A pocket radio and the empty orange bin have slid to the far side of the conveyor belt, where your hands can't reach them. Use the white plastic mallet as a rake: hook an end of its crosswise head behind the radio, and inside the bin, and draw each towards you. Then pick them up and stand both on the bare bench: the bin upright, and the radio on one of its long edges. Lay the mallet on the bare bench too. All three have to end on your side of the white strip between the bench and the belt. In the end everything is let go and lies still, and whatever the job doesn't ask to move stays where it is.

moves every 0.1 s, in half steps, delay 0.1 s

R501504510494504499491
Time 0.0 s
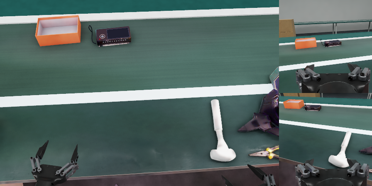C560 R575682293470558575593501536090e587638148 L447678313511526596599500488090e432656150

R502508518488508497491
R499508536480512496486e629462557
R500514546474516496491e716394599
R498528544465514491487e738360657
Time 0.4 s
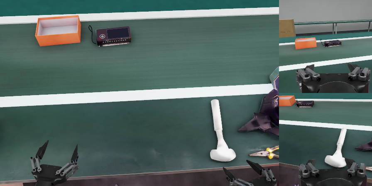C560 R577683299477565572596504527078e599635156 L447678313511526596599500488090e432656150

R500536544459516490491e700374700
R504536547457518488487e650406719
R509534553457520488491e610404734
R513528557461520488490e578346757
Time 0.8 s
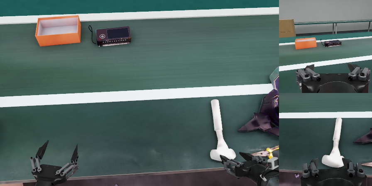C560 R576689307487582556599506514064e632612189 L447678313511526596599500488090e432656150

R520526560465522487494e520236793
R527524557475516486500
R524526546483508488500e451364660
R514524538489504493500
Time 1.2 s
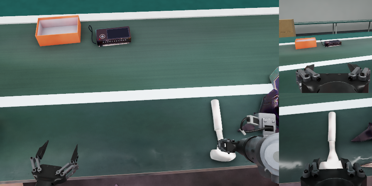C560 R578694318498592538600502501056e637578234 L447678313511526596599500488090e432656150

R507520527492506497500
R502508518
R501508514
R499510512
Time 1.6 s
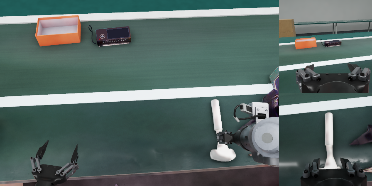C560 R579697322501594534600500498056e631571247 L447678313511526596599500488090e432656150

R501508514
R501508512
R501506512
R501506510
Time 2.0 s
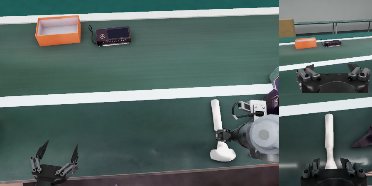C560 R579698325501594534600500498056e630571250 L447678313511526596599500488090e432656150

R499506512
R499506508
R500502504
hold
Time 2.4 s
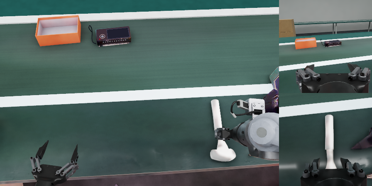C560 R579700326501594534600500498056e629571252 L447678313511526596599500488090e432656150

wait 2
R500508504498500500494
R501516506498500500494
R503528510500500500492
R503534512500500500495
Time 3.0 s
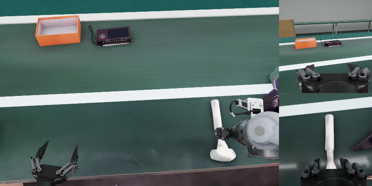C560 R579702327500594534600500498050e627571255 L447678313511526596599500488090e432656150

R503526508
R503520506
R501520506
R501520506
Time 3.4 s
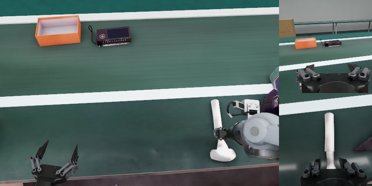C560 R579707329501594533600500498048e626572258 L447678313511526596599500488090e432656150

R501516506
R501512506
R502510504
R502510504
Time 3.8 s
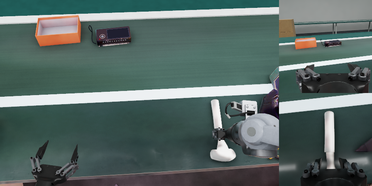C560 R579710330501594533600500498048e625573261 L447678313511526596599500488090e432656150

R500512504
R500510504
R500506502500500500460
R502502502500500500460
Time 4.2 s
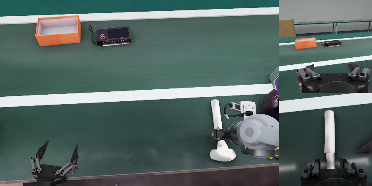C560 R579712330501594533600500498043e624574262 L447678313511526596599500488090e432656150

R500500502500500500462
R500500502500500500470
R500500502500500500470
R500500502500500500470
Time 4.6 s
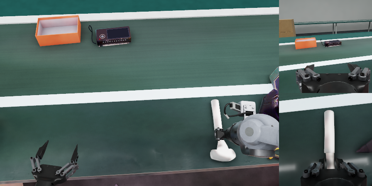C560 R579712330501594533600500498030e624574262 L447678313511526596599500488090e432655150

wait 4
R496486502
R492470501
R481454508508494499490 Le464492503
R475448512514488497490 Le455490504
R465454513521482494490 L510500503496504496500
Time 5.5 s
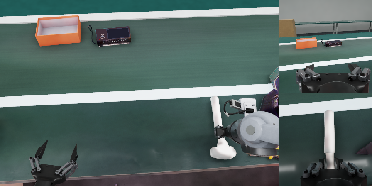C560 R578706331501593536600499501030e625572261 L446678313511526596599500489090e429655151

R460462516525478492490 L514498505491504487500
R455468512527474493490 L519490516488504481494
R456468514529474491490 L524486520484506476494e468522539
R454470514527474491490 L528482523483508472492e459524550
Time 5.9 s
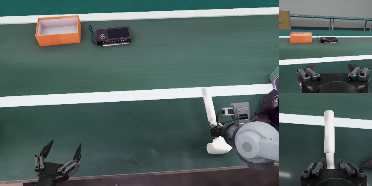C560 R570698335499585552598491516030e625571259 L451678314518533593598488486087e427657154

R454472514527474493490 L526482525482508474500
R456472514527474493490e499508506 L526484525482508474495
R459472512527474491490 L526484527481508472500e470528565
R458474514527474491490 L526486527481508472495e421508571
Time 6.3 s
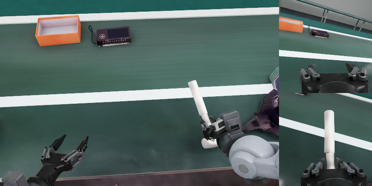C560 R562692339493573568593480531030e624571261 L458676318532540586592464483081e423663165

R458480514527474493490 L522490524480508474500
R463486513527476493490 L528498521478510474494
R467490513527476491490 L528498521478510476500e402476575
R468492515527474491490 L526500521476510476495e412474576
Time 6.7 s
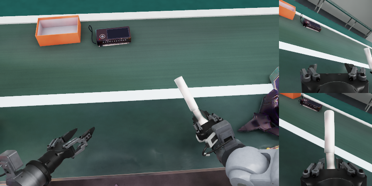C560 R554687342483559579584467542030e621573266 L465672322547542578580442484075e409664178

R470494517529474491490 L526500521476510476500
R470494519529476491490 L524502522476508476495
R470494517527476491490 L524502520476508476500e452478564
R470492519527476491490e488528519 L524504520476510476494e450472564
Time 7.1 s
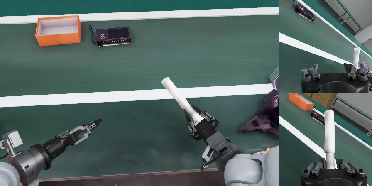C560 R545685346470541586571450549030e617578272 L473669327563541566562422490069e398661194

R470492519529476491490e490532519 L522506520476510476500
R470490519529476491490 L522508520476508476495
R468490521529474491490 L522508520476508476500e466474557
R470490521529474491490 L522508518474510475495e460468558
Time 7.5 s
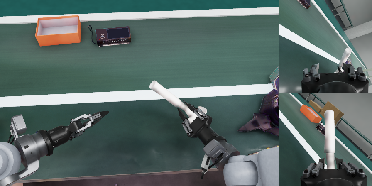C560 R539684349458528586560437550030e614583276 L479667330574536557545411497065e394659204

R472492521529476491490 L520510520474510475500
R470490521529476491490 L520510518476508478500
R468488521529476491490 L519510516478508478500e469464553
R470488521529476491490 L513512511481506484500e468462545
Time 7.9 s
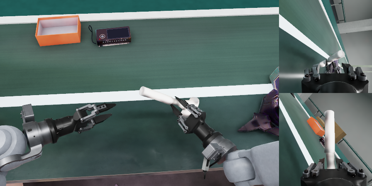C560 R532682352442513580544422545030e609588282 L487664335586524545522403509061e390655215

R470488521529474493490e485528515 L503520510485504493500
R470488523531474493490e483530514 L498516504490502497500
R471486525531476491490 L492514501494500501500e470464515
R470488523529476491490 L492514497e460452514
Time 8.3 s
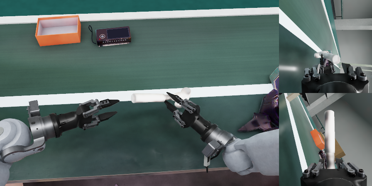C560 R526680355429503571533413537030e605593285 L488665337588521543517402514061e387652221

R474486522527480493490 L488518495495502508500
R482490516518486496490 L491518493495502506500
R485492513514488497490 L488516497
R485492511514488497490 L490510499e469458511
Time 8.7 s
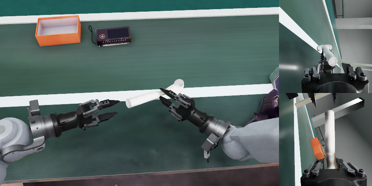C560 R521679358420497561524407527030e601596288 L488666336588523542518403514061e383647223

R487490511514490497490 L494506499e466452515
R489490511512492497490 L496506498
R491492507508494499490
R491492507508494499490e500510498
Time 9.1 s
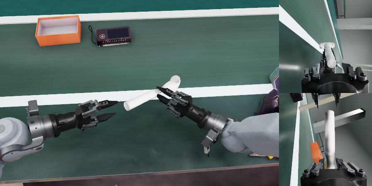C560 R518678359416494554520404520030e598598289 L487667336588524541520403515061e380642224

R491492507510492499490e502512498 Le479464512
R493490509510494499490 Le477460514
R497492508506498499490 L498504500
R496492504
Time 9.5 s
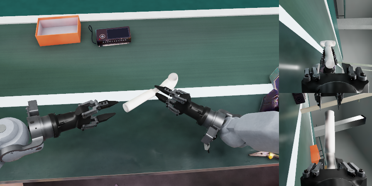C560 R516678360414493550518403517030e598600289 L487667336588524541520403515061e378639226

R498494502
R500494502
R500494502
R500494502 L498498502
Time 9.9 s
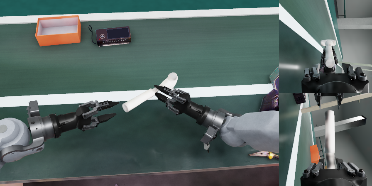C560 R516678360414493550517403516030e597600290 L487667336588524541520403515061e378639226

R500494502
R498496502
hold
hold
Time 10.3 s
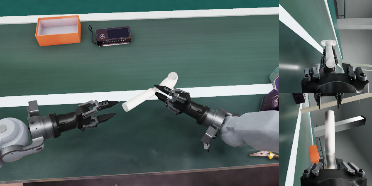C560 R516677360414493550517403516030e597600290 L487667336588524541520403515061e378638226

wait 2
L508502505500498500495
L517504508500498500495
L537508512500500500494
L543510514e515508534
L531508509e507496529
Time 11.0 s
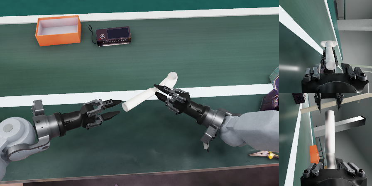C560 R516677360414493550517403516030e597600290 L491668338587524543519403516055e379640228

L523506508
L525506508
L525506508
L520506506
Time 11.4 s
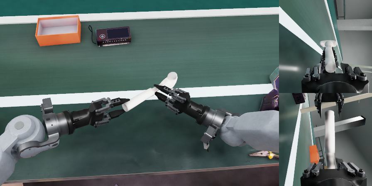C560 R516677360414493550517403516030e597600290 L496669340587524543519403516054e381640232

L516506506e500492518
L516504504e498488518
L514506503
L514504505
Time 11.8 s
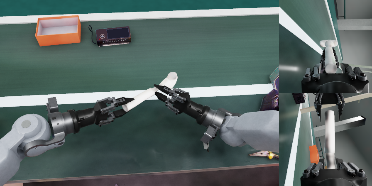C560 R516677360414493550517403516030e597600290 L499670341587524543519403516054e382640235

L514502503
L508502503498500502460
L504504500498500502460e497494506
L504500500500500500460
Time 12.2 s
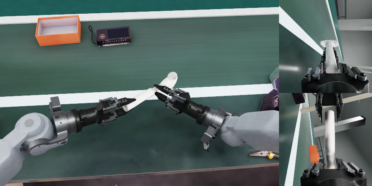C560 R516677360414492550518403516030e597600290 L501670342587525543520403517030e383640237

L502500498500500500471
L502500498500502500471
L502500498500502500471
hold
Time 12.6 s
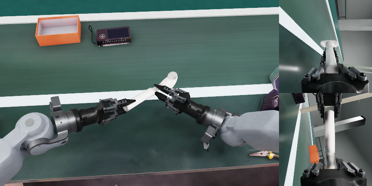C560 R516677360414492550518403516030e597600290 L501670342587525542520403517030e382640237

hold
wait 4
R500500498500498500520
R500500498500498500520
R500500500500500500518
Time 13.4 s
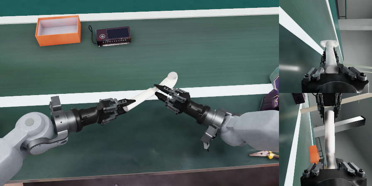C560 R516677360414492550518403516037e597600290 L501671342587526542520404517030e383640237

R502502500500500500506 L498492504
L498492504
L498492504
L498494504
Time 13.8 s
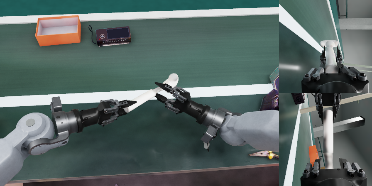C560 R516677360414492550518403516049e597600290 L501671341587526542520404517030e383640237

L498496502
R517502490
R532504481
R548506478490506501506 L494500520500492500490
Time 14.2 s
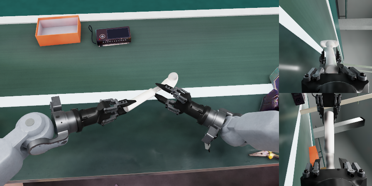C560 R518677359413492549518403515049e598600289 L501670342587525542520403517030e383640237

R548504476484508504506 L490500537500484500490
R536500483477510506508e541478474 L489500555498478500490
R521500492471510505505e534474477 L488502565496474502490
R510490499479508506500 L489502555498478502490
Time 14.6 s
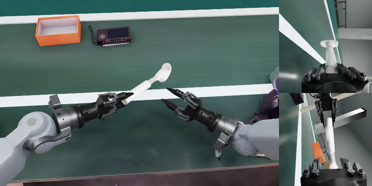C560 R526679355416497555521406527056e605597285 L498671350581526553518404520030e384641238

R506490499479508506505 L491498555498478500490
R510498497475510506500 L488500565498474500490
R508496497477510506500 L488498563498476502490
R508496497477510506505 L488498565498476502490
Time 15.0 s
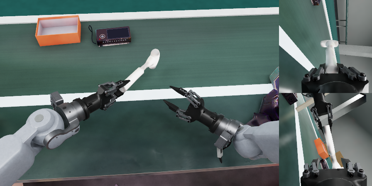C560 R528678356420503560527413540061e608592282 L495671363570527566514404525030e388645241

R508496497473510507500 L485496571498474502490e542532520
R508496497477510506500e527480474 L488498563498476502490e544532518
R509496495477510506505e531484471 L486498563498474500490
R510494499475512508500 L485502569498472502490
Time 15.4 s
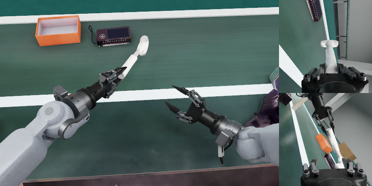C560 R530678355424511564533422553065e611587279 L492670376557529577510405529030e396649245

R506490499477508506500 L488498565498476502490
R506492497477508506505e527482472 L488496565498476502490
R510496497475510506505e534488463 L483500571498472502490
R508492499477510508500 L488498565498476502490e557514534
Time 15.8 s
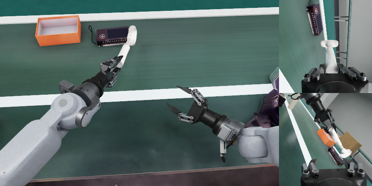C560 R532678355429521567541435564071e616582274 L488671391538531587504406532030e405652252

R506490501479510508505 L490498565498478502490e559512536
R508494499475510506500 L483500571498476502490
R508496497478508504500e528494464 L483500569498478502490
R506492499479508506505e532500459 L485502569500484502490
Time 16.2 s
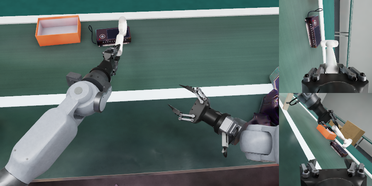C560 R533678354432529567547447570075e619579271 L486671402526533591500406534030e415653259

R508494499477512508500 L483504571500490502490
R504492498477510506500 L481504575500492502490
R506492499477510506505 L481504575500494502490
R508494499479508506500e514492477 L486506567
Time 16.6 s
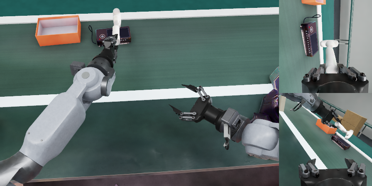C560 R535677354435537567554461574080e623578265 L483672416519533592498406535030e424650267

R506496497482506504500e514496479 L487506557
R506494501485506505500 L485504547
R500492500494504503500 L493502527
R502496500490506503500 L496500522
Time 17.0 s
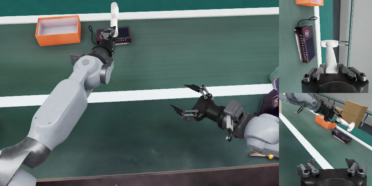C560 R536677354437543565558472576083e625577262 L480673426518534592497406535030e430645273

R504498498486506503500 L500500522
R504492500487506505500 L498498522
R504494500490506503500 L498498520e504478518
R502496498490504503500 L498500516e500478516
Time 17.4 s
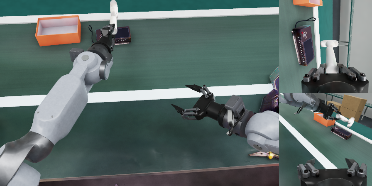C560 R537677354439548563562479576083e625576261 L479674430518534592497406535030e432643276

R500496500492502503500 L499498514
R508496501482508504506 L499500508
R512496501471512505506 L506500503
R508490503477510506505 L508498499
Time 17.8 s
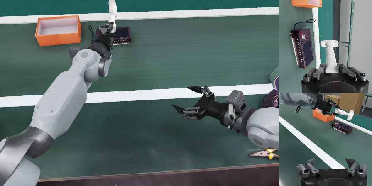C560 R538678353441555558567493574087e626574259 L478674432518534592497406535030e432640278

R508492503484508504500 L508496501
R506496501492504503500 L508496501
R502494504 L504498500e493490505
Le492492503
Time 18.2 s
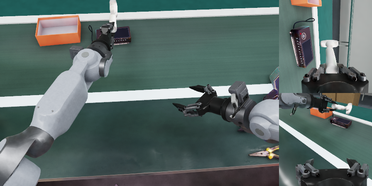C560 R539677353441558556569499572089e626573258 L479674432518534592497406535030e433640278

L496500500
L496498502
hold
hold
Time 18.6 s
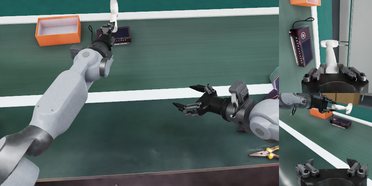C560 R539677353441558556569499572089e626573258 L479673432518534592498406534030e432639279

hold
hold
hold
hold
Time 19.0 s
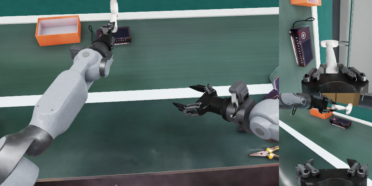C560 R539677353441558556569499572089e626573258 L479673432518534592498406535030e432639279

hold
L504504498500494500490
L508508497500490500490
L523524494498490500490
L525538494498490500490
L515550495498494500490
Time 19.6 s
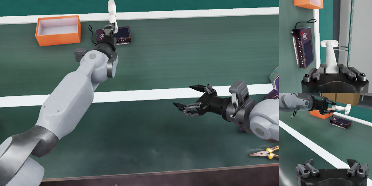C560 R539677353441558556569500572089e626573258 L480675432511534593495406534030e435640279

L507556495
L501546490
L505532486
L510516479e483506492
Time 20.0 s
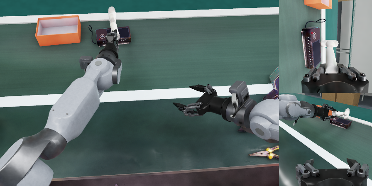C560 R539677353441558556569500572089e626573258 L480684431509534593495406535030e439642278

L511506473e471510489
L512502459
L517504447
L520504434
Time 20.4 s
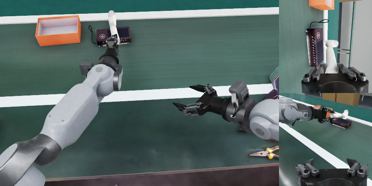C560 R539677353441558556569500572089e626573258 L481685425509534594494406535030e434645275

L523504424
L521504448
L523506446
L520504434
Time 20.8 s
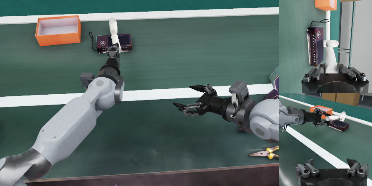C560 R539677353441558556569500572089e626573258 L483685414509534594494406534030e426650268

L519506446
L521506446
L518504433
L517508447e492530461
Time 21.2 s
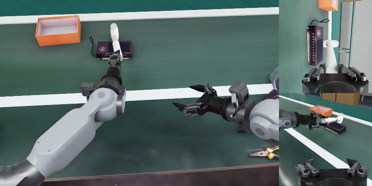C560 R539677353441558556569500572089e626573258 L485684404509534594494406534030e421653263

L519508446e498534458
L516506433
L515506445
L515504445
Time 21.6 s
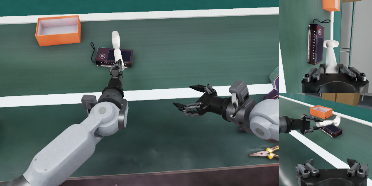C560 R539677353441558556569500572089e626573258 L487685392509534594495406535030e419659254

L516504433e501536446
L517506445e511538447
L517508447
L514502441
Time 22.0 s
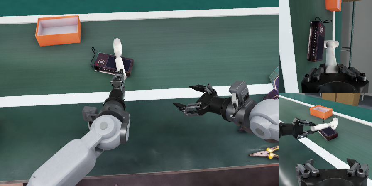C560 R539677353441558556569500572089e626573258 L488685383509534594495406535030e418663247

L516502441e509530447
L517502451e523534448
L517486473
L517474490
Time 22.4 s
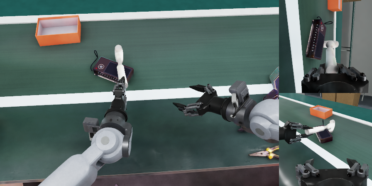C560 R539677353441558556569500572089e626573258 L490685374509534593495406535030e420667240

L516446504e530510501
L515424507e538512504
L510422505
L502436502
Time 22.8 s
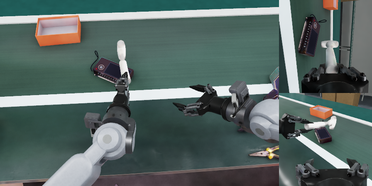C560 R539677353441558556569500572089e626573258 L493674374510535593495407536030e424669240

L502460500e516506500
L498482502e517510490
L502502496
L502502498
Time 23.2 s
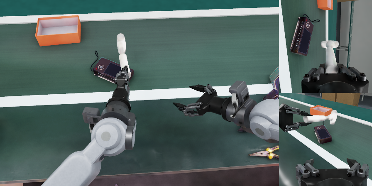C560 R539677353441558556569500572089e626573258 L493668374510534593495406535030e426669241

hold
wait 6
L483494508
L464490517
L441484529498500500490
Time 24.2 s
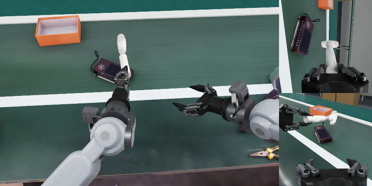C560 R539677353441558556569500572089e626573258 L492668375510535593495407535030e426669241

L432478536e494498501
L436476534498498500490e502500502
L437484532
L438488534496500500490
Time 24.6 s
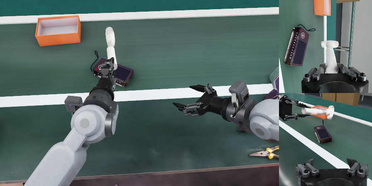C560 R539677353441558556569500572089e626573258 L480664381511537592494407537030e423668242

L426484539
L449488525
L454492524498498500490
L447494529
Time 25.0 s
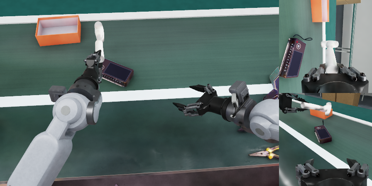C560 R539677353441558556569500572089e626573258 L470662386511538592495408538030e419665244

L422490541496498500490
L447492527
L453494526
L447498529
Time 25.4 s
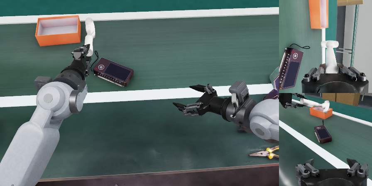C560 R539677353441558556569500572089e626573258 L461661392511540591494409540030e416662246

L422496539498498502490
L445494525e497492512
L452496524498498500490e501492512
L449500529
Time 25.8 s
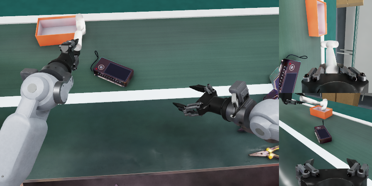C560 R539677353441558556569500572089e626573258 L450661397511541591495409541030e413660248

L428498537496498498490
L445492527
L449494525
L445498529496500500490
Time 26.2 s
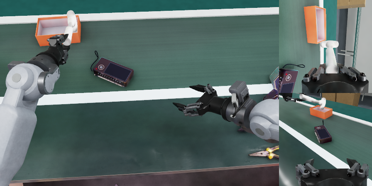C560 R539677353441558556569500572089e626573258 L441661402511542590494410543030e412657251

L422494537
L445490527
L456496522
L462498522498500500490
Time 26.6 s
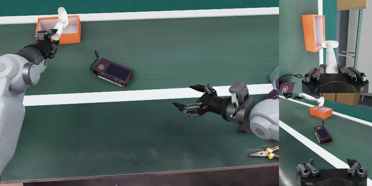C560 R539677353441558556569500572089e626573258 L431660408511544589494411544030e409654255

L452494524
L456492520498500498490
L466496515e503490514
L469496513e505492513
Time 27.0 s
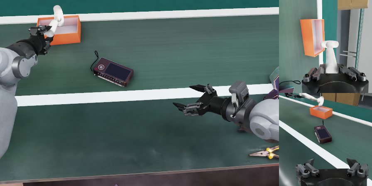C560 R539677353441558556569500572089e626573258 L424660411512545589495411546030e408651257

L479496512
L485496511
L485494511
L485494511500498498490
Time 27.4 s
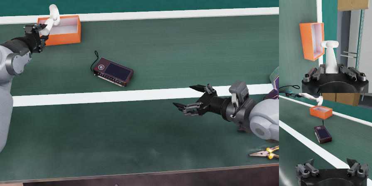C560 R539677353441558556569500572089e626573258 L420660413512545588495411546030e409650259

L483494508
L487492507
L491494505
L494494503
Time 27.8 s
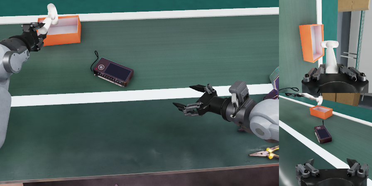C560 R539677353441558556569500572089e626573258 L418660414511546588494412546030e409649260

L496494502
L496494502
L496494502
L496494502
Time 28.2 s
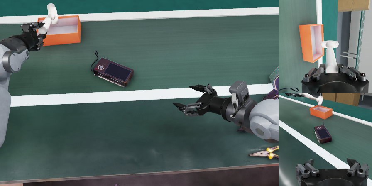C560 R539677353441558556569500572089e626573258 L418660414512546588494412546030e409648260

L498498500
hold
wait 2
L500514498
L502530496
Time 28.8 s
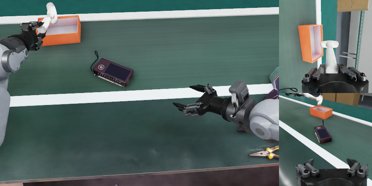C560 R539677353441558556569500572089e626573258 L417660415511545589494411546030e409649260

L503552492498500502490
L507566493
L511562489
L511554487
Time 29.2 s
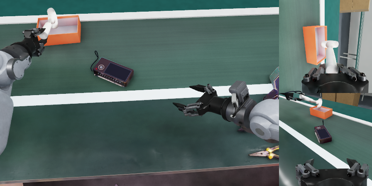C560 R539677353441558556569500572089e626573258 L417668414511545589494411546030e409651257

L508534479
L509520471
L506508454
L506502442
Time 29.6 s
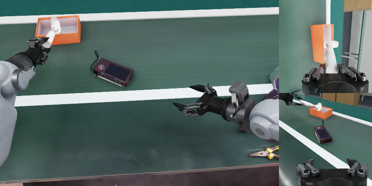C560 R539677353441558556569500572089e626573258 L418674409511546588494412546030e409654252

L509502431e492532439
L511502425e494534435
L508502440
L508502440
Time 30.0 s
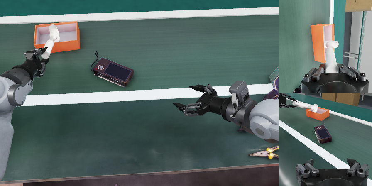C560 R539677353441558556569500572089e626573258 L419674396511545588494412546030e406660241

L509502431
L508502434
L508502434
L509502431
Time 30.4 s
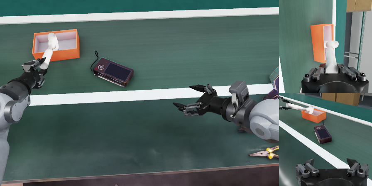C560 R539677353441558556569500572089e626573258 L421673384511545589494411546030e404663230

L508504436
L508504434e501512444
L509504429e504512436
L508504436
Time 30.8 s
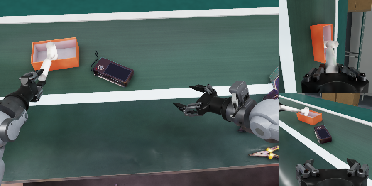C560 R539677353441558556569500572089e626573258 L422673371511545589494411546030e402664218

L510504435
L507504428
L505504446
L506502458
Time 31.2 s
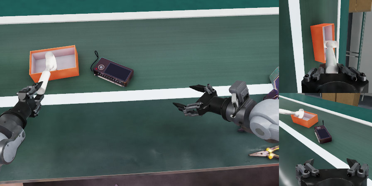C560 R539677353441558556569500572089e626573258 L423674358511545588494412546030e401665206

L504500456
L503492466
L502482482
L500458498
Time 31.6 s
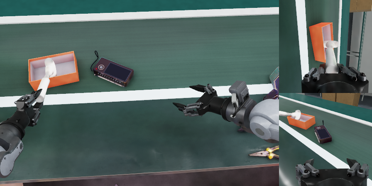C560 R539677353441558556569500572089e626573258 L424672352511546588494412546030e401664201

L499440506
L499432508e497500534
L498440504e499500530
L500468502
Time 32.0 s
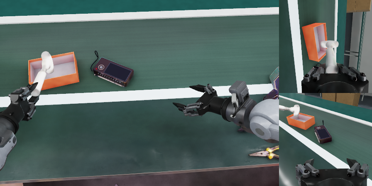C560 R539677353441558556569500572089e626573258 L424661353511546588494412547030e399663204

L502488502
hold
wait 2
L507506491500506502490
L514508481500514504490
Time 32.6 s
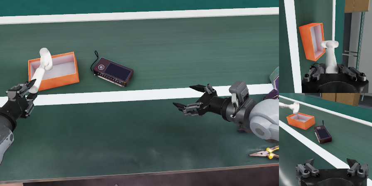C560 R539677353441558556569500572089e626573258 L424660352512545588495411546030e399663204

L519510466503524506490
L520510458505530507490
L523518450505534509490
L523520448505534509490
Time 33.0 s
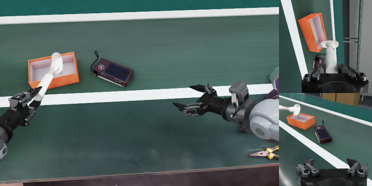C560 R539677353441558556569500572089e626573258 L429661346527544586507410543030e395660198

L523522448503534508490
L525522448503536508490
L525520448505536509490
L523522448505536509490
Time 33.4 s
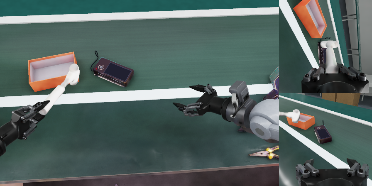C560 R539677353441558556569500572089e626573259 L437664334548542577525409534030e389652189

R487504509500498498500 L523522450505536509490e452440481
R474508518500496496500 L523520450505534509490e443430489
R455512532501494494500 L525532450503530510490
R446516541503492492500 L527540452503526510490
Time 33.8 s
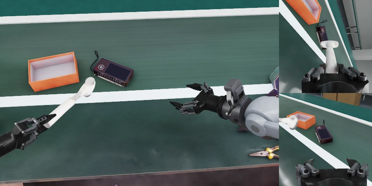C560 R536678356441559555568498574089e623572263 L442667326562542566537410523030e382643186

R457512530503492494500 L517528469501518506490e466450499
R459514530501494494500 L515536473503512508490e470452495
R450518537501492494500 L515550469507510513490
R448514535503492494500 L521550466503510508490
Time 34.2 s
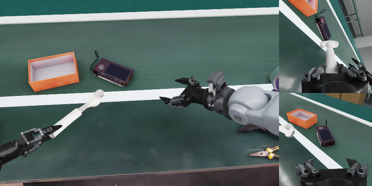C560 R526681362441561553564495577089e615572273 L445673320566544561546412514030e377636186

R454516536503494494500 L519540474505508509490e485472493
R448518539501492492500 L514540479511506513490e476458498
R450514535501492492500 L512542475509508513490
R452512538503492494500e459520534 L512532479511508513490
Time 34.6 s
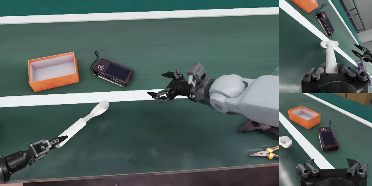C560 R516684369441563550559491580089e604574283 L448681315565546560555416505030e375631184

R448518539503492494500e454524536 L505524490515508515490e477460510
R452516536503494494500 L505518492513508513490e468446519
R450514537503494492500 L503522488512510517490
R448516541501492492500 L501520490516510518490
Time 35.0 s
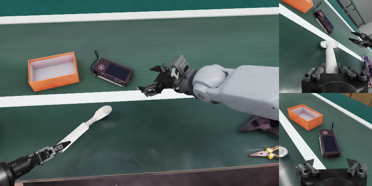C560 R507687377442565548554487583089e595578290 L449685313564547561564423493030e372625185

R450514535501492494500 L501514494515508513490e487476509
R454514538503494494500 L498516496515506513490e487476509
R448518539503492492500 L499520494518508518490
R450514535503492494500 L501518492515508515490
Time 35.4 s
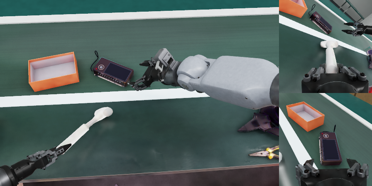C560 R497690384442568546549484586089e584581295 L449688313562547563572433480030e370622186

R456518540503494494500 L499520494517506516490
R456526542501496494500 L496522496522508518490
R461520530e461540512 L501520494515506511490
R469522531502498498500e469546509 L496524496517506514490
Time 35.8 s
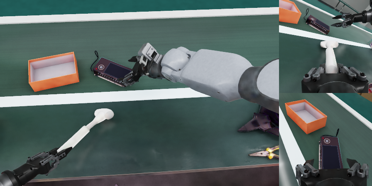C560 R487694390443570543544482588089e572587300 L448691312560546566577446467030e370622186

R469532535 L494528497524508520490
R465532527 L496536496528506523490
R478524522 L496542496528506523490
R493510513 L494546495526506523490
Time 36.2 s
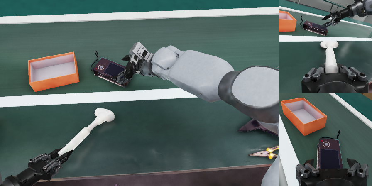C560 R481699396443570543543481588089e565595301 L448696312557542571582466454030e371625185

R496504504 L492546497522504520490
L494538497513502515490
L492534497511500513490
L492528499511500511490
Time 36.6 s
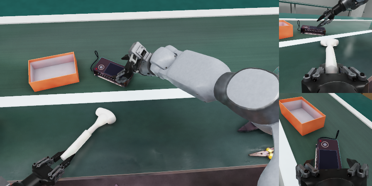C560 R481700397443570544544480588089e564597301 L448703311556538574583484446030e374629183

Re506510499 L492528497509500509490
Re508512499 L492524499507500509490
L492522499505500507490
L492522497505500507490
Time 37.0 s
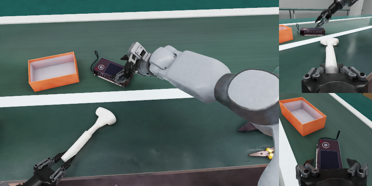C560 R480700397443570544544481588089e564598301 L448706311555535576582494444030e376632183

L494522497507500507490
L494524497505500507490
L494520497504498504490
L494514497
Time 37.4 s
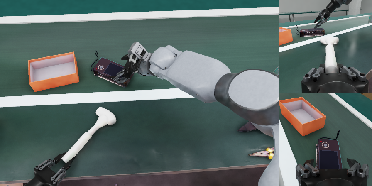C560 R480700397443569544544481588089e565598301 L448708311554533577582501442030e377634183

L494510497
L494508497
L494508497
L494510497
L496508498
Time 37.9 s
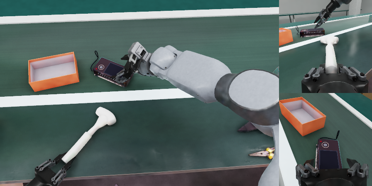C560 R480700397443570544544481588089e565598301 L448709311554533578582501443030e377635183

L496508498
L496506500
L496504500
hold
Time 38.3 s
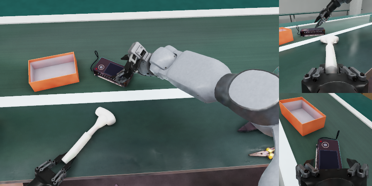C560 R480700397443570544544481588089e565598301 L447709311553533578582501443030e377635182

hold
hold
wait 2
L500500500500500500525
L500500500500500500525
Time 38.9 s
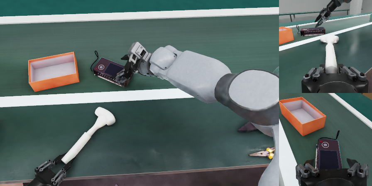C560 R480700397443570544544481588089e565598301 L447710311553534578582501443030e377635182

L502498500500502500522
L504496500500502500507
L504496500
L504496500
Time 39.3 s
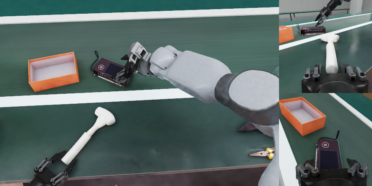C560 R480700397443570544544481588089e565598301 L446710311553535577582501443053e377635182

L502496500
R500506500 L502482500
R500512500 L500468500
R500520502 L502448502498498500500
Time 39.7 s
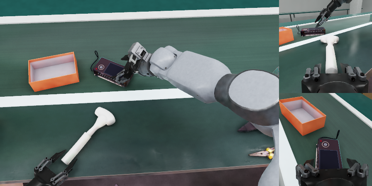C560 R480701397443570544544481588089e564599301 L447708311553534578582501443053e376633183

R496522502 L504436502494496497500
R499522506498498500500 L511428507491494493507
R501520508 L513432511485490491507
R505518515496500502500 L514436517479486488509
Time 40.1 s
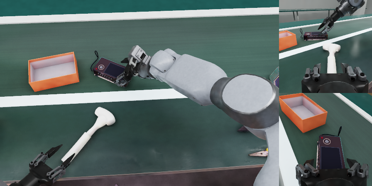C560 R480705397443570543543482588089e562603301 L447696313550538578585495448057e372625183

R503520510491500505500 L516438522477484486505
R501520508489500507500 L518440522477484486506e502508502
R501518506487502507500 L516446522481486488500e508518503
R500514504491502505500 L512456517489488491500
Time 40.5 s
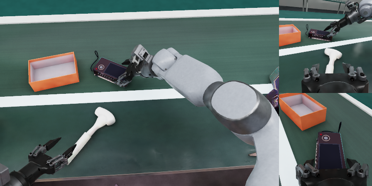C560 R481711398440571536543491590089e558610300 L449685317544548576590477462065e371624185

R500508504496502504500 L509466513491490493500
R498504502496500502500 L509472511489492493500
R496502500 L509472513493494493500
R496500502498500502500 L507476511495494493500
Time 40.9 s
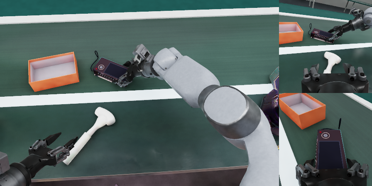C560 R481712398439571534544494590089e556613300 L450680319542551575591471469066e372626186

R496502500 L505484507494496495500
R496500500498500502460 L503484506496496498500
R496498500500500502460 L503486506496496498500e490490517
R496498502500500502460 L506486505494496495500e488484521
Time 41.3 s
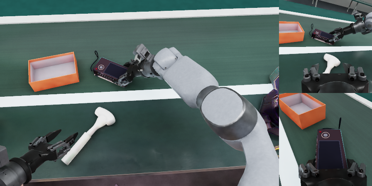C560 R481713398439571533544495590079e555614299 L451677320541553574591467474066e372628188

R494498499500500502460 L504488504494496497500
R496498500500500500460 L504492502
R496498500500500500460 L504496500
R496498500 L504502498e493490505
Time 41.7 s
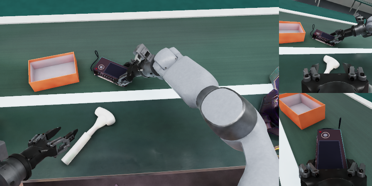C560 R481713398439571534544496590079e554614299 L451675322540554574591465477066e371627191

L504504498e493490505
L502502498
hold
hold
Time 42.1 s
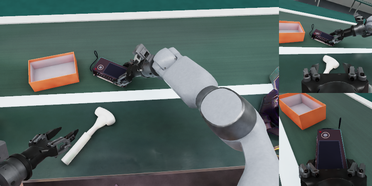C560 R480713398438571533544496590079e555614299 L451675321540554574591465477066e370626192

hold
R502484498 L510498503498498498500
R504470496 L518494506494498497500
R505446492 L535484509492496495500e507526535
R505434486 L543478516493494493500e510532547
R505434472495504508490 L553476517493494493500
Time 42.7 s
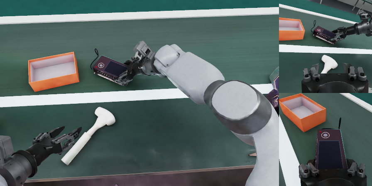C560 R482704396439572534544495590079e562606300 L456673323539558572590461483066e372632197

R506440462491506513490 L554474519491494493500
R511460449486510519490 L558470520491494491500e523542571
R511468443486514525490 L554470521493494493500e519528578
R514478433483516527490 L552474521490494495500
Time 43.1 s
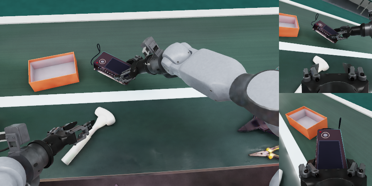C560 R484696389434567533550506586079e574598299 L465670326537561570589456490066e377640208

R513478431481518526490 L556472519491494493500
R509476431481518528490 L554472521491494493500e532526581
R508474432481516528490 L554474521491492493500e530514583
R513478431481516528490 L550476523491492493500
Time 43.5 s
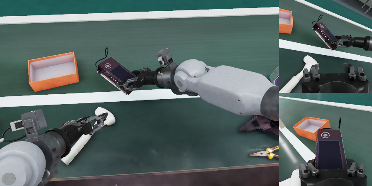C560 R488692377427559535558527577079e591597293 L475665330536565567588452499066e384647223

R512478433481516528490 L554476519491494493500
R513478431481516528490e558498463 L548480521491492493500
R512478433481518526490e552494465 L548482521491492493500e535496574
R515480431481518526490 L540496524489492493500e524486565
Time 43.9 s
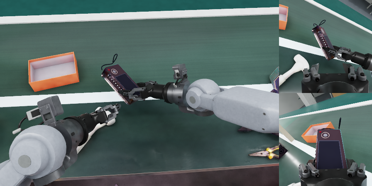C560 R491688365421548538560548564079e603599286 L485661333536568564585448508066e393651237

R515480431483516527490 L532506527488492495500
R515482431483516527490 L522522526488490495500
R512480441484514525490e533494469 L516526524488492495500
R506484456488510517490e515484485 L508522517492494497500e494478524
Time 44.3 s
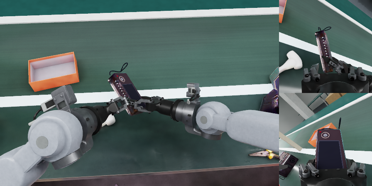C560 R495685352418539543557566549079e613600278 L491663338535571561582445517066e398650247

R505486464493508513490 L505512513494496497500e482468520
R507486469493508513490 L499510510
R505492470491506511490 L499508508498498500500
R502490476493504509490e502486498 L501508506498496498500
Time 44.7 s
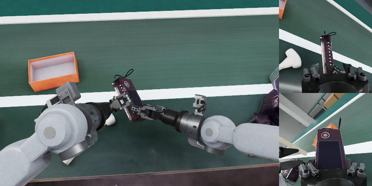C560 R497683346418534546553574540079e616599275 L492665340535573559581445521066e397647250

R502488482497504508490e498482504 L501506506e485476513
R502490484497502506490 L502504502e479470512
R498492484497502506490 L494502503
R501492488497502506490
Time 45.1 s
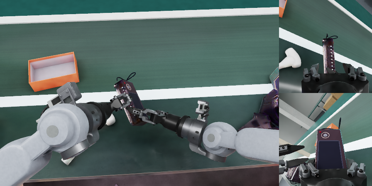C560 R498682342418531547550579536079e617597274 L493666341535573559580444522066e395644251

R501494486497502506490e500490502
R501492486497504506490e498486504 Le485476509
R499494490 Le485476509
R495494493
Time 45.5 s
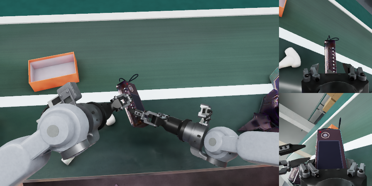C560 R499682341418530549549581533079e617596274 L492666341535573559580444522066e394643252

R496494498
R496494498
R496494498
R498494500
R498496500
hold
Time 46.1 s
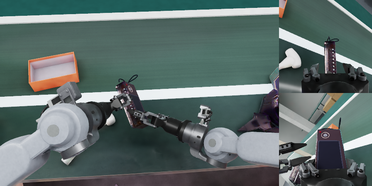C560 R498681340418530548549581533079e617596274 L492666341535573559580444522066e393642252

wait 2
L504506504498500500496
L507514511
L514524517500502500492
L516530522500502500494
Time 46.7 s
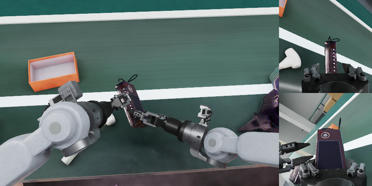C560 R498681340418529548548581534079e617596274 L493668343535573559580444523062e394642253

L513524513e505494511
L511520511e503492512
L509516513
L507518513
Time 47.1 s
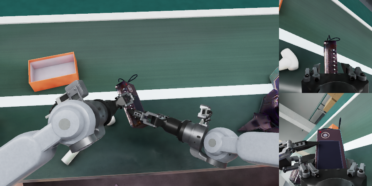C560 R498681340418529548548581534079e617596274 L495672346535573558580444522058e395641255

L509512509
L507510507
L507510507
L507512509
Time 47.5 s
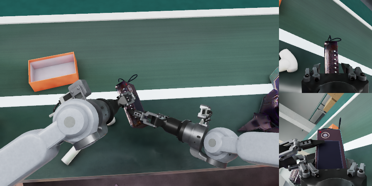C560 R498681340418529548548581534079e617596274 L496675348535573558580444523058e397642256

L509512507
L508508505
L506504501500502500460
L502502500500502500460
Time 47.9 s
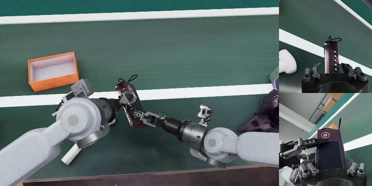C560 R498681340418529548548581534079e617596274 L497676349535573558580444523053e398643256

L502500498500500500460
R500500500500500500460 L502500498500500500467
R500500500500500500460 L502500498500500500467
R500500500500500500460 L502500498500500500467
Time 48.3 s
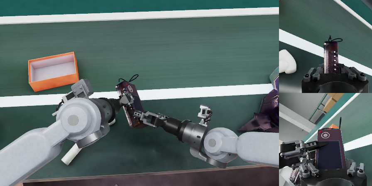C560 R498681340418529548548581534077e617596274 L497676349535573558580444522034e398643256

hold
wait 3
R500500500500500500514
R500500500500500500513
R500500500500500500512
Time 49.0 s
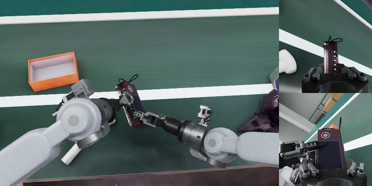C560 R498681340417529548548581534081e617596274 L497677349535573558580444522034e398643256

R502504500 L500496504
R502504500 L498496504
R502504500 L498496504
R502504500 L500496504
R511500495 L498498502
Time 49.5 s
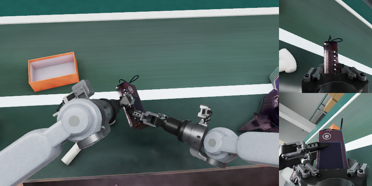C560 R498680340417529548548581534089e617595274 L497677349535574558580444522034e398643256

R519496488
R534490481
R541484474
R555482475 L502506496497504506490
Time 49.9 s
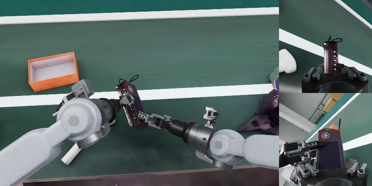C560 R503679338418529548549581534089e621594270 L497677349535573558580444522034e398643256

R562480478e537476447 L505512492495506512490
R545488488 L507510495497504510490
R545488492 L509514489495506512490
R557484489 L507522485490510519490e513478533
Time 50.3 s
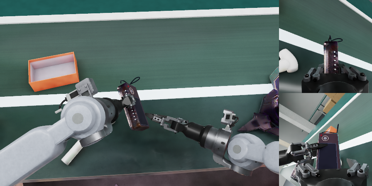C560 R513677334417529548548581534089e627590261 L498678348532577555584450521034e399642259

R567486496 L511520485490510517490e514472538
R566486498 L509520489492510519490
R570484499 L508526483490512523490
R572486501 L512524483490512521490
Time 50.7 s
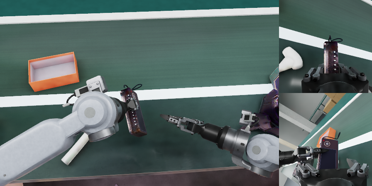C560 R526674332417529548548581534089e632588251 L499683344525584548591463518034e403637265

R572486501 L509526485490512521490e524460544
R574486499 L510530481490512525490e525448551
R562488500 L505522486492510523490
R550490501 L510526483490512525490
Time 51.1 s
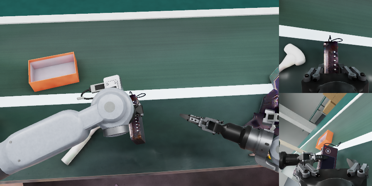C560 R540671332417529548548581534089e637588240 L501688341516591539597478512034e408631274

R544488500 L508534481487514529490e546456547
R530494503 L509522487492510517490e528448539
R512498503 L498520498496506516490
L497526494494506516490
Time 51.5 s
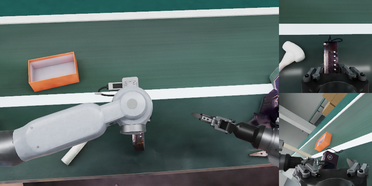C560 R547670332418529548548581534089e638589234 L503693338504594533600494505034e416623281

L503526488493506513490e526466525
L499520494495504508490e512456523
L493516505501502506490
L494518499
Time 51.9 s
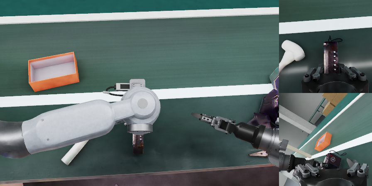C560 R547670332417529548548581534089e638589234 L504697336500596529600499502034e418618285

L500516498e509468513
L500514498498500502490e508456517
L494510503
L494512503
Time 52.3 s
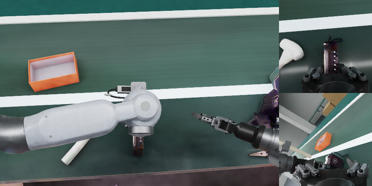C560 R547670332417529548548581534089e638589234 L504699336500596529600500501034e419614286

L496514500e507480507
L498510500e505480507
L496502504
hold
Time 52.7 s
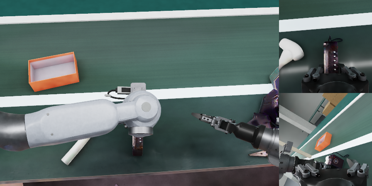C560 R547669332417529548548581534089e638589234 L504701336500596528600500501034e420611287

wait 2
L498502500500500502525
L498500500500500502525
L498500500500500502523
L498502498500500500508
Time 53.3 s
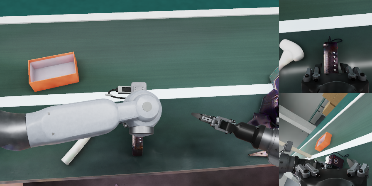C560 R547669332417529548548581534089e638589234 L504701336499596529600501501054e420611288

L498504498
L498504498
L498502500
L498502500
L498488500
L498476500
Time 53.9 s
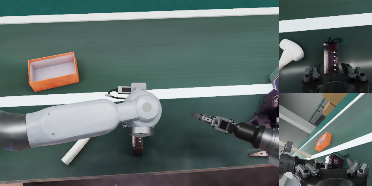C560 R547669332417529548548581534089e638589234 L504701336499596529600501501058e420610288

L502454502
L504440502e497456508
L493438513504500500500e491450505
L478444524506498501500
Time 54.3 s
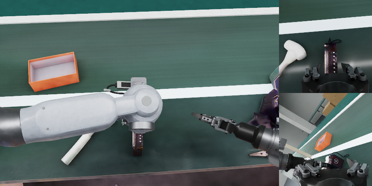C560 R547669332417529548548581534089e638589234 L504692336499596529600501501058e419606288

L459466534508496501500
L449476545510494501500
L458486538508496501500
L458492538508496501495e480476494
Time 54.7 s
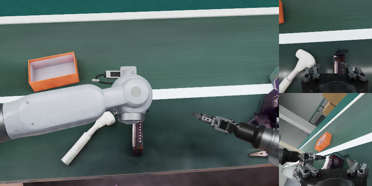C560 R547669332417529548548581534089e638589234 L496686343497594534600501505058e414601287

L452496544510496501495e477476492
L441496553512494503500
L441496551510494503500
L443496549510494503500
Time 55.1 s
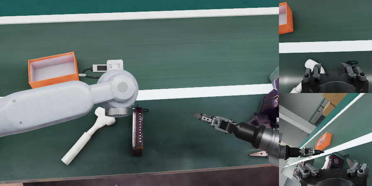C560 R547669332417529548548581534089e638589234 L486686352495592540600502508054e409598285

L443496551510494501500
L443498549510494501495
L441498549510494501495
L443498547510494501500
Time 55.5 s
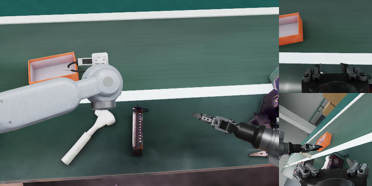C560 R547669332417529548548581534089e638589234 L475685362493588546599502512052e404597282

L441498547510494503500
L441500549510494503500
L443500547510494501500
L441500547508494501500
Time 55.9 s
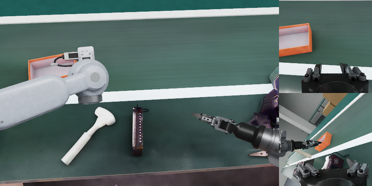C560 R547669332417529548548581534089e638589234 L464684371490584553599502516050e401597280

L441500549510494501500
L441498549510494503500
L441506547508494503500
L445508551510494501500e495522493
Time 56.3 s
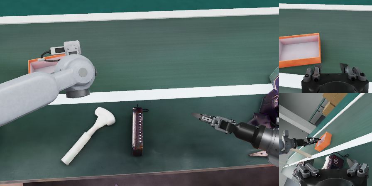C560 R547669332417529548548581534089e638589234 L452684382487580559598502520050e399599278

L447510545508494501500e497524494
L462520537504494500500
L475520534
L485522527502498500500
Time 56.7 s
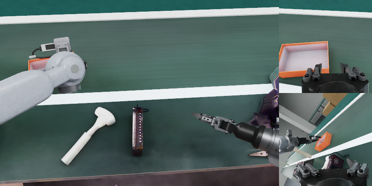C560 R547669332417529548548581534089e638589234 L444687390484578561597501523050e398601278

L486518523
L493514515
L497512512
L499514508502500500500
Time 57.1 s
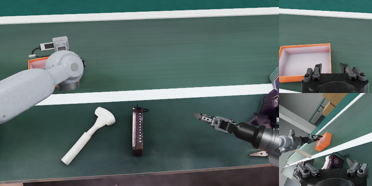C560 R547669332417529548548581534089e638589234 L441690394484577562597501524050e401603279

L499516508
L501516506
L501512508
L501512510
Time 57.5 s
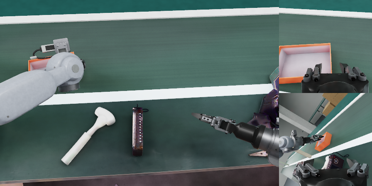C560 R547669332417529548548581534089e638589234 L440692395484577562597501524050e402605280

L499508506
L502504502
hold
hold
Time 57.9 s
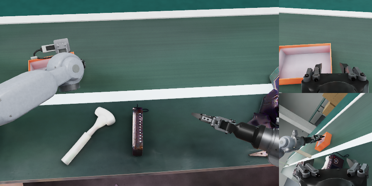C560 R547669332417529548548581534089e638589234 L440694396484576562597501524050e403605280

L504500500
L504500500
hold
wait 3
L499508506500500500489
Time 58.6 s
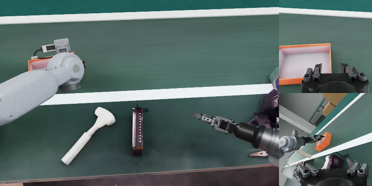C560 R547669332417529548548581534089e638589234 L440694396484576562597501524050e403605280

L499516512500500500489
L494530520500500500486
L492536525500500500492
L487540527498500500494
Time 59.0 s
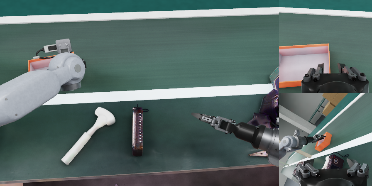C560 R547669332417529548548581534089e638589234 L441697399485576563597501523036e406607281

L487540529
L486532525
L488526517
L491512509500498502468
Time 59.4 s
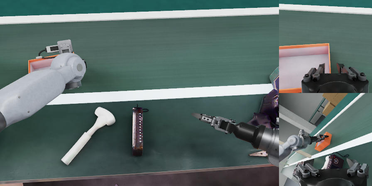C560 R547669332417529548548581534089e638589234 L439704404485577562597501523033e411611284

L496504504500498502468
L498500500500500500478
hold
hold
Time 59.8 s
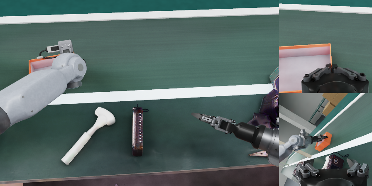C560 R547669332417529548548581534089e638589234 L439705405484577562597501523003e413612284

hold
hold
L498488498
L498476496
L500462496
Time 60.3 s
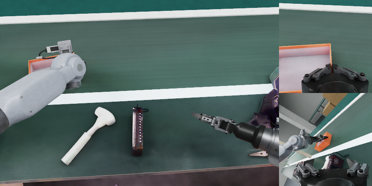C560 R547669332417529548548581534089e638589234 L439705404484577562597501523003e412611284

L502452496e477490490
L502454496e479494490
L504462498
L504478500
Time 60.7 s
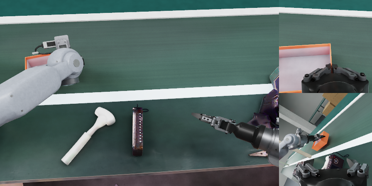C560 R547669332417529548548581534089e638589234 L438698403484577562597502523003e408609282

L504486504
L500492502
L500494502
L500494502
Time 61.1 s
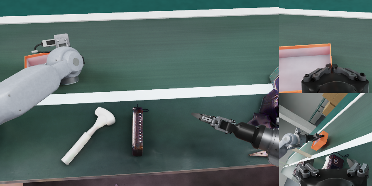C560 R547669332417529548548581534089e638589234 L439696403485577562597501523003e407608282

hold
hold
hold
hold
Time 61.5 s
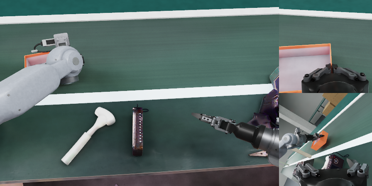C560 R547669332417529548548581534089e638589234 L439695403485577562597501523003e406608282

hold
L498500482
L494500461500504500498
L494504441500506500498
L493504429500508500498
L498506434500508500498
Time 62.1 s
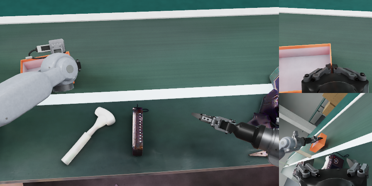C560 R547669332417529548548581534089e638589234 L437695393486577563598500521003e398608276

L496506433500508500498e450508457
L499506428498508500498e450510453
L495508421498508500498
L499504424500510500498
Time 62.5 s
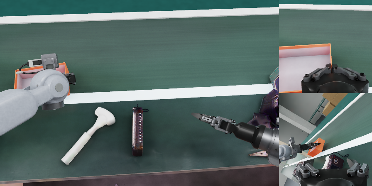C560 R547669332417529548548581534089e638589234 L435695382488577563599501517003e389608268

L497506421498508500498
L496508419498508500498
L497506421500508500498e459506442
L495508421498508500498e460508440
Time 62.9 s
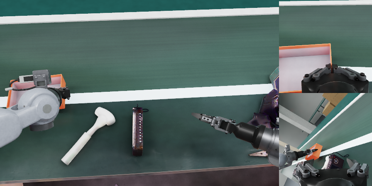C560 R547669332417529548548581534089e638589234 L433695367492576564599501512003e380606258

L497508421498508498498
L495504425500508498498
L495506421498508498498
L499510426498508500498
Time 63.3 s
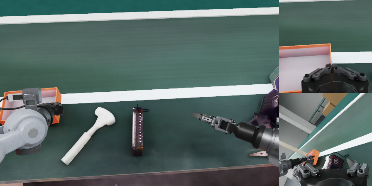C560 R547669332417529548548581534089e638589234 L431695352495577564600500507003e373606247

L500514438500506500498
L503520448498506500498
L500522456
L501514472e494508477
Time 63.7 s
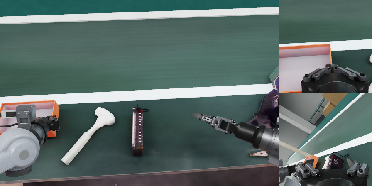C560 R547669332417529548548581534089e638589234 L430697342497577564600500504003e369605239

L502516478e496512484
L502516484
L499518486
L501518488
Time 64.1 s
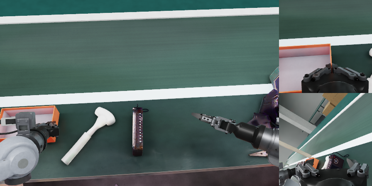C560 R547669332417529548548581534089e638589234 L430700338498577564600500503003e368606236

L501516488
L503516488
L503516488
L501518488
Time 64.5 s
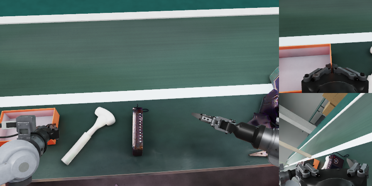C560 R547669332417529548548581534089e638589234 L430702336497577564600500504003e368607236

L503512492
L501506494
L500504496
L500504496
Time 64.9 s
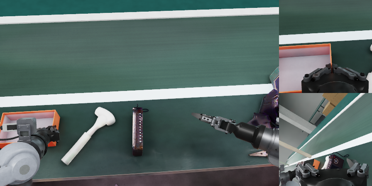C560 R547669332417529548548581534089e638589234 L430703335498577564600500503003e368607236

L502504498
L502504498
L502504498
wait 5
L500500500500502500539
L500500500500502500539
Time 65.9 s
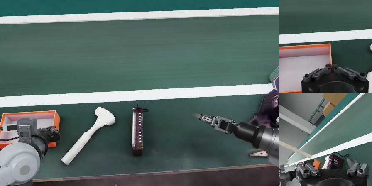C560 R547669332417529548548581534089e638589234 L431704335498577564600500503009e368607236

L496502498500500500532
L496500498500500500513
hold
hold
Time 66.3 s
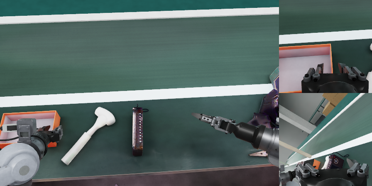C560 R547669332417529548548581534089e638589234 L430704335498577564600500503040e368607235

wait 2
L500490496
L501480492
L499462486500498500509
L502448482500498500509
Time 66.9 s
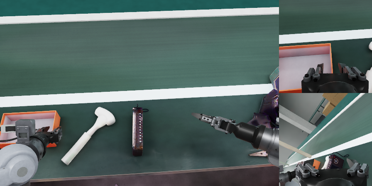C560 R547669332417529548548581534089e638589234 L430702333498577563600500502042e367606234

L504430482502500498525
L504420480502500498521
L502414482502500500518
L506414484502502500508
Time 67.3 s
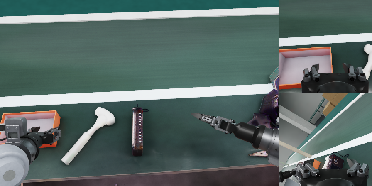C560 R547669332417529548548581534089e638589234 L430689329498578563600500503066e365601228

L505428490
L503444494
L502470498
L500486502
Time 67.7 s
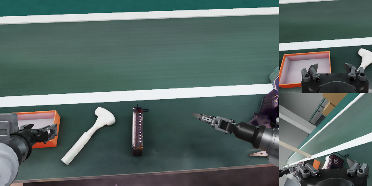C560 R547669332417529548548581534089e638589234 L431677326498577563600500502071e363598223

L500496502
L500496502
L500496502
L500496502e500508496
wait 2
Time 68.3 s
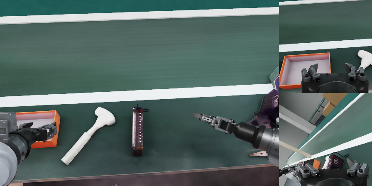C560 R547669332417529548548581534089e638589234 L431676326498577564600500502071e363598223

hold
hold
hold
hold
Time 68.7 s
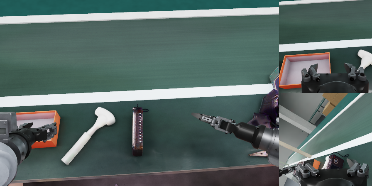C560 R547669332417529548548581534089e638589234 L431676326498577564600500502071e363598223

hold
hold
hold
hold
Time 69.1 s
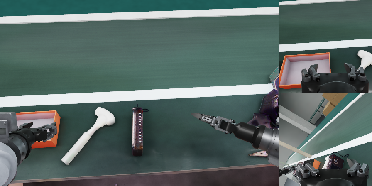C560 R547669332417529548548581534089e638589234 L431676326498577564600500502071e363599222

hold
hold
hold
hold
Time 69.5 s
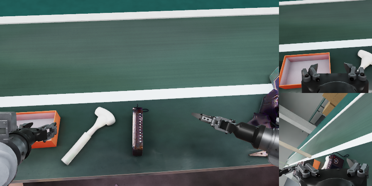C560 R547669332417529548548581534089e638589234 L431676326498577564600500502071e363599222

done
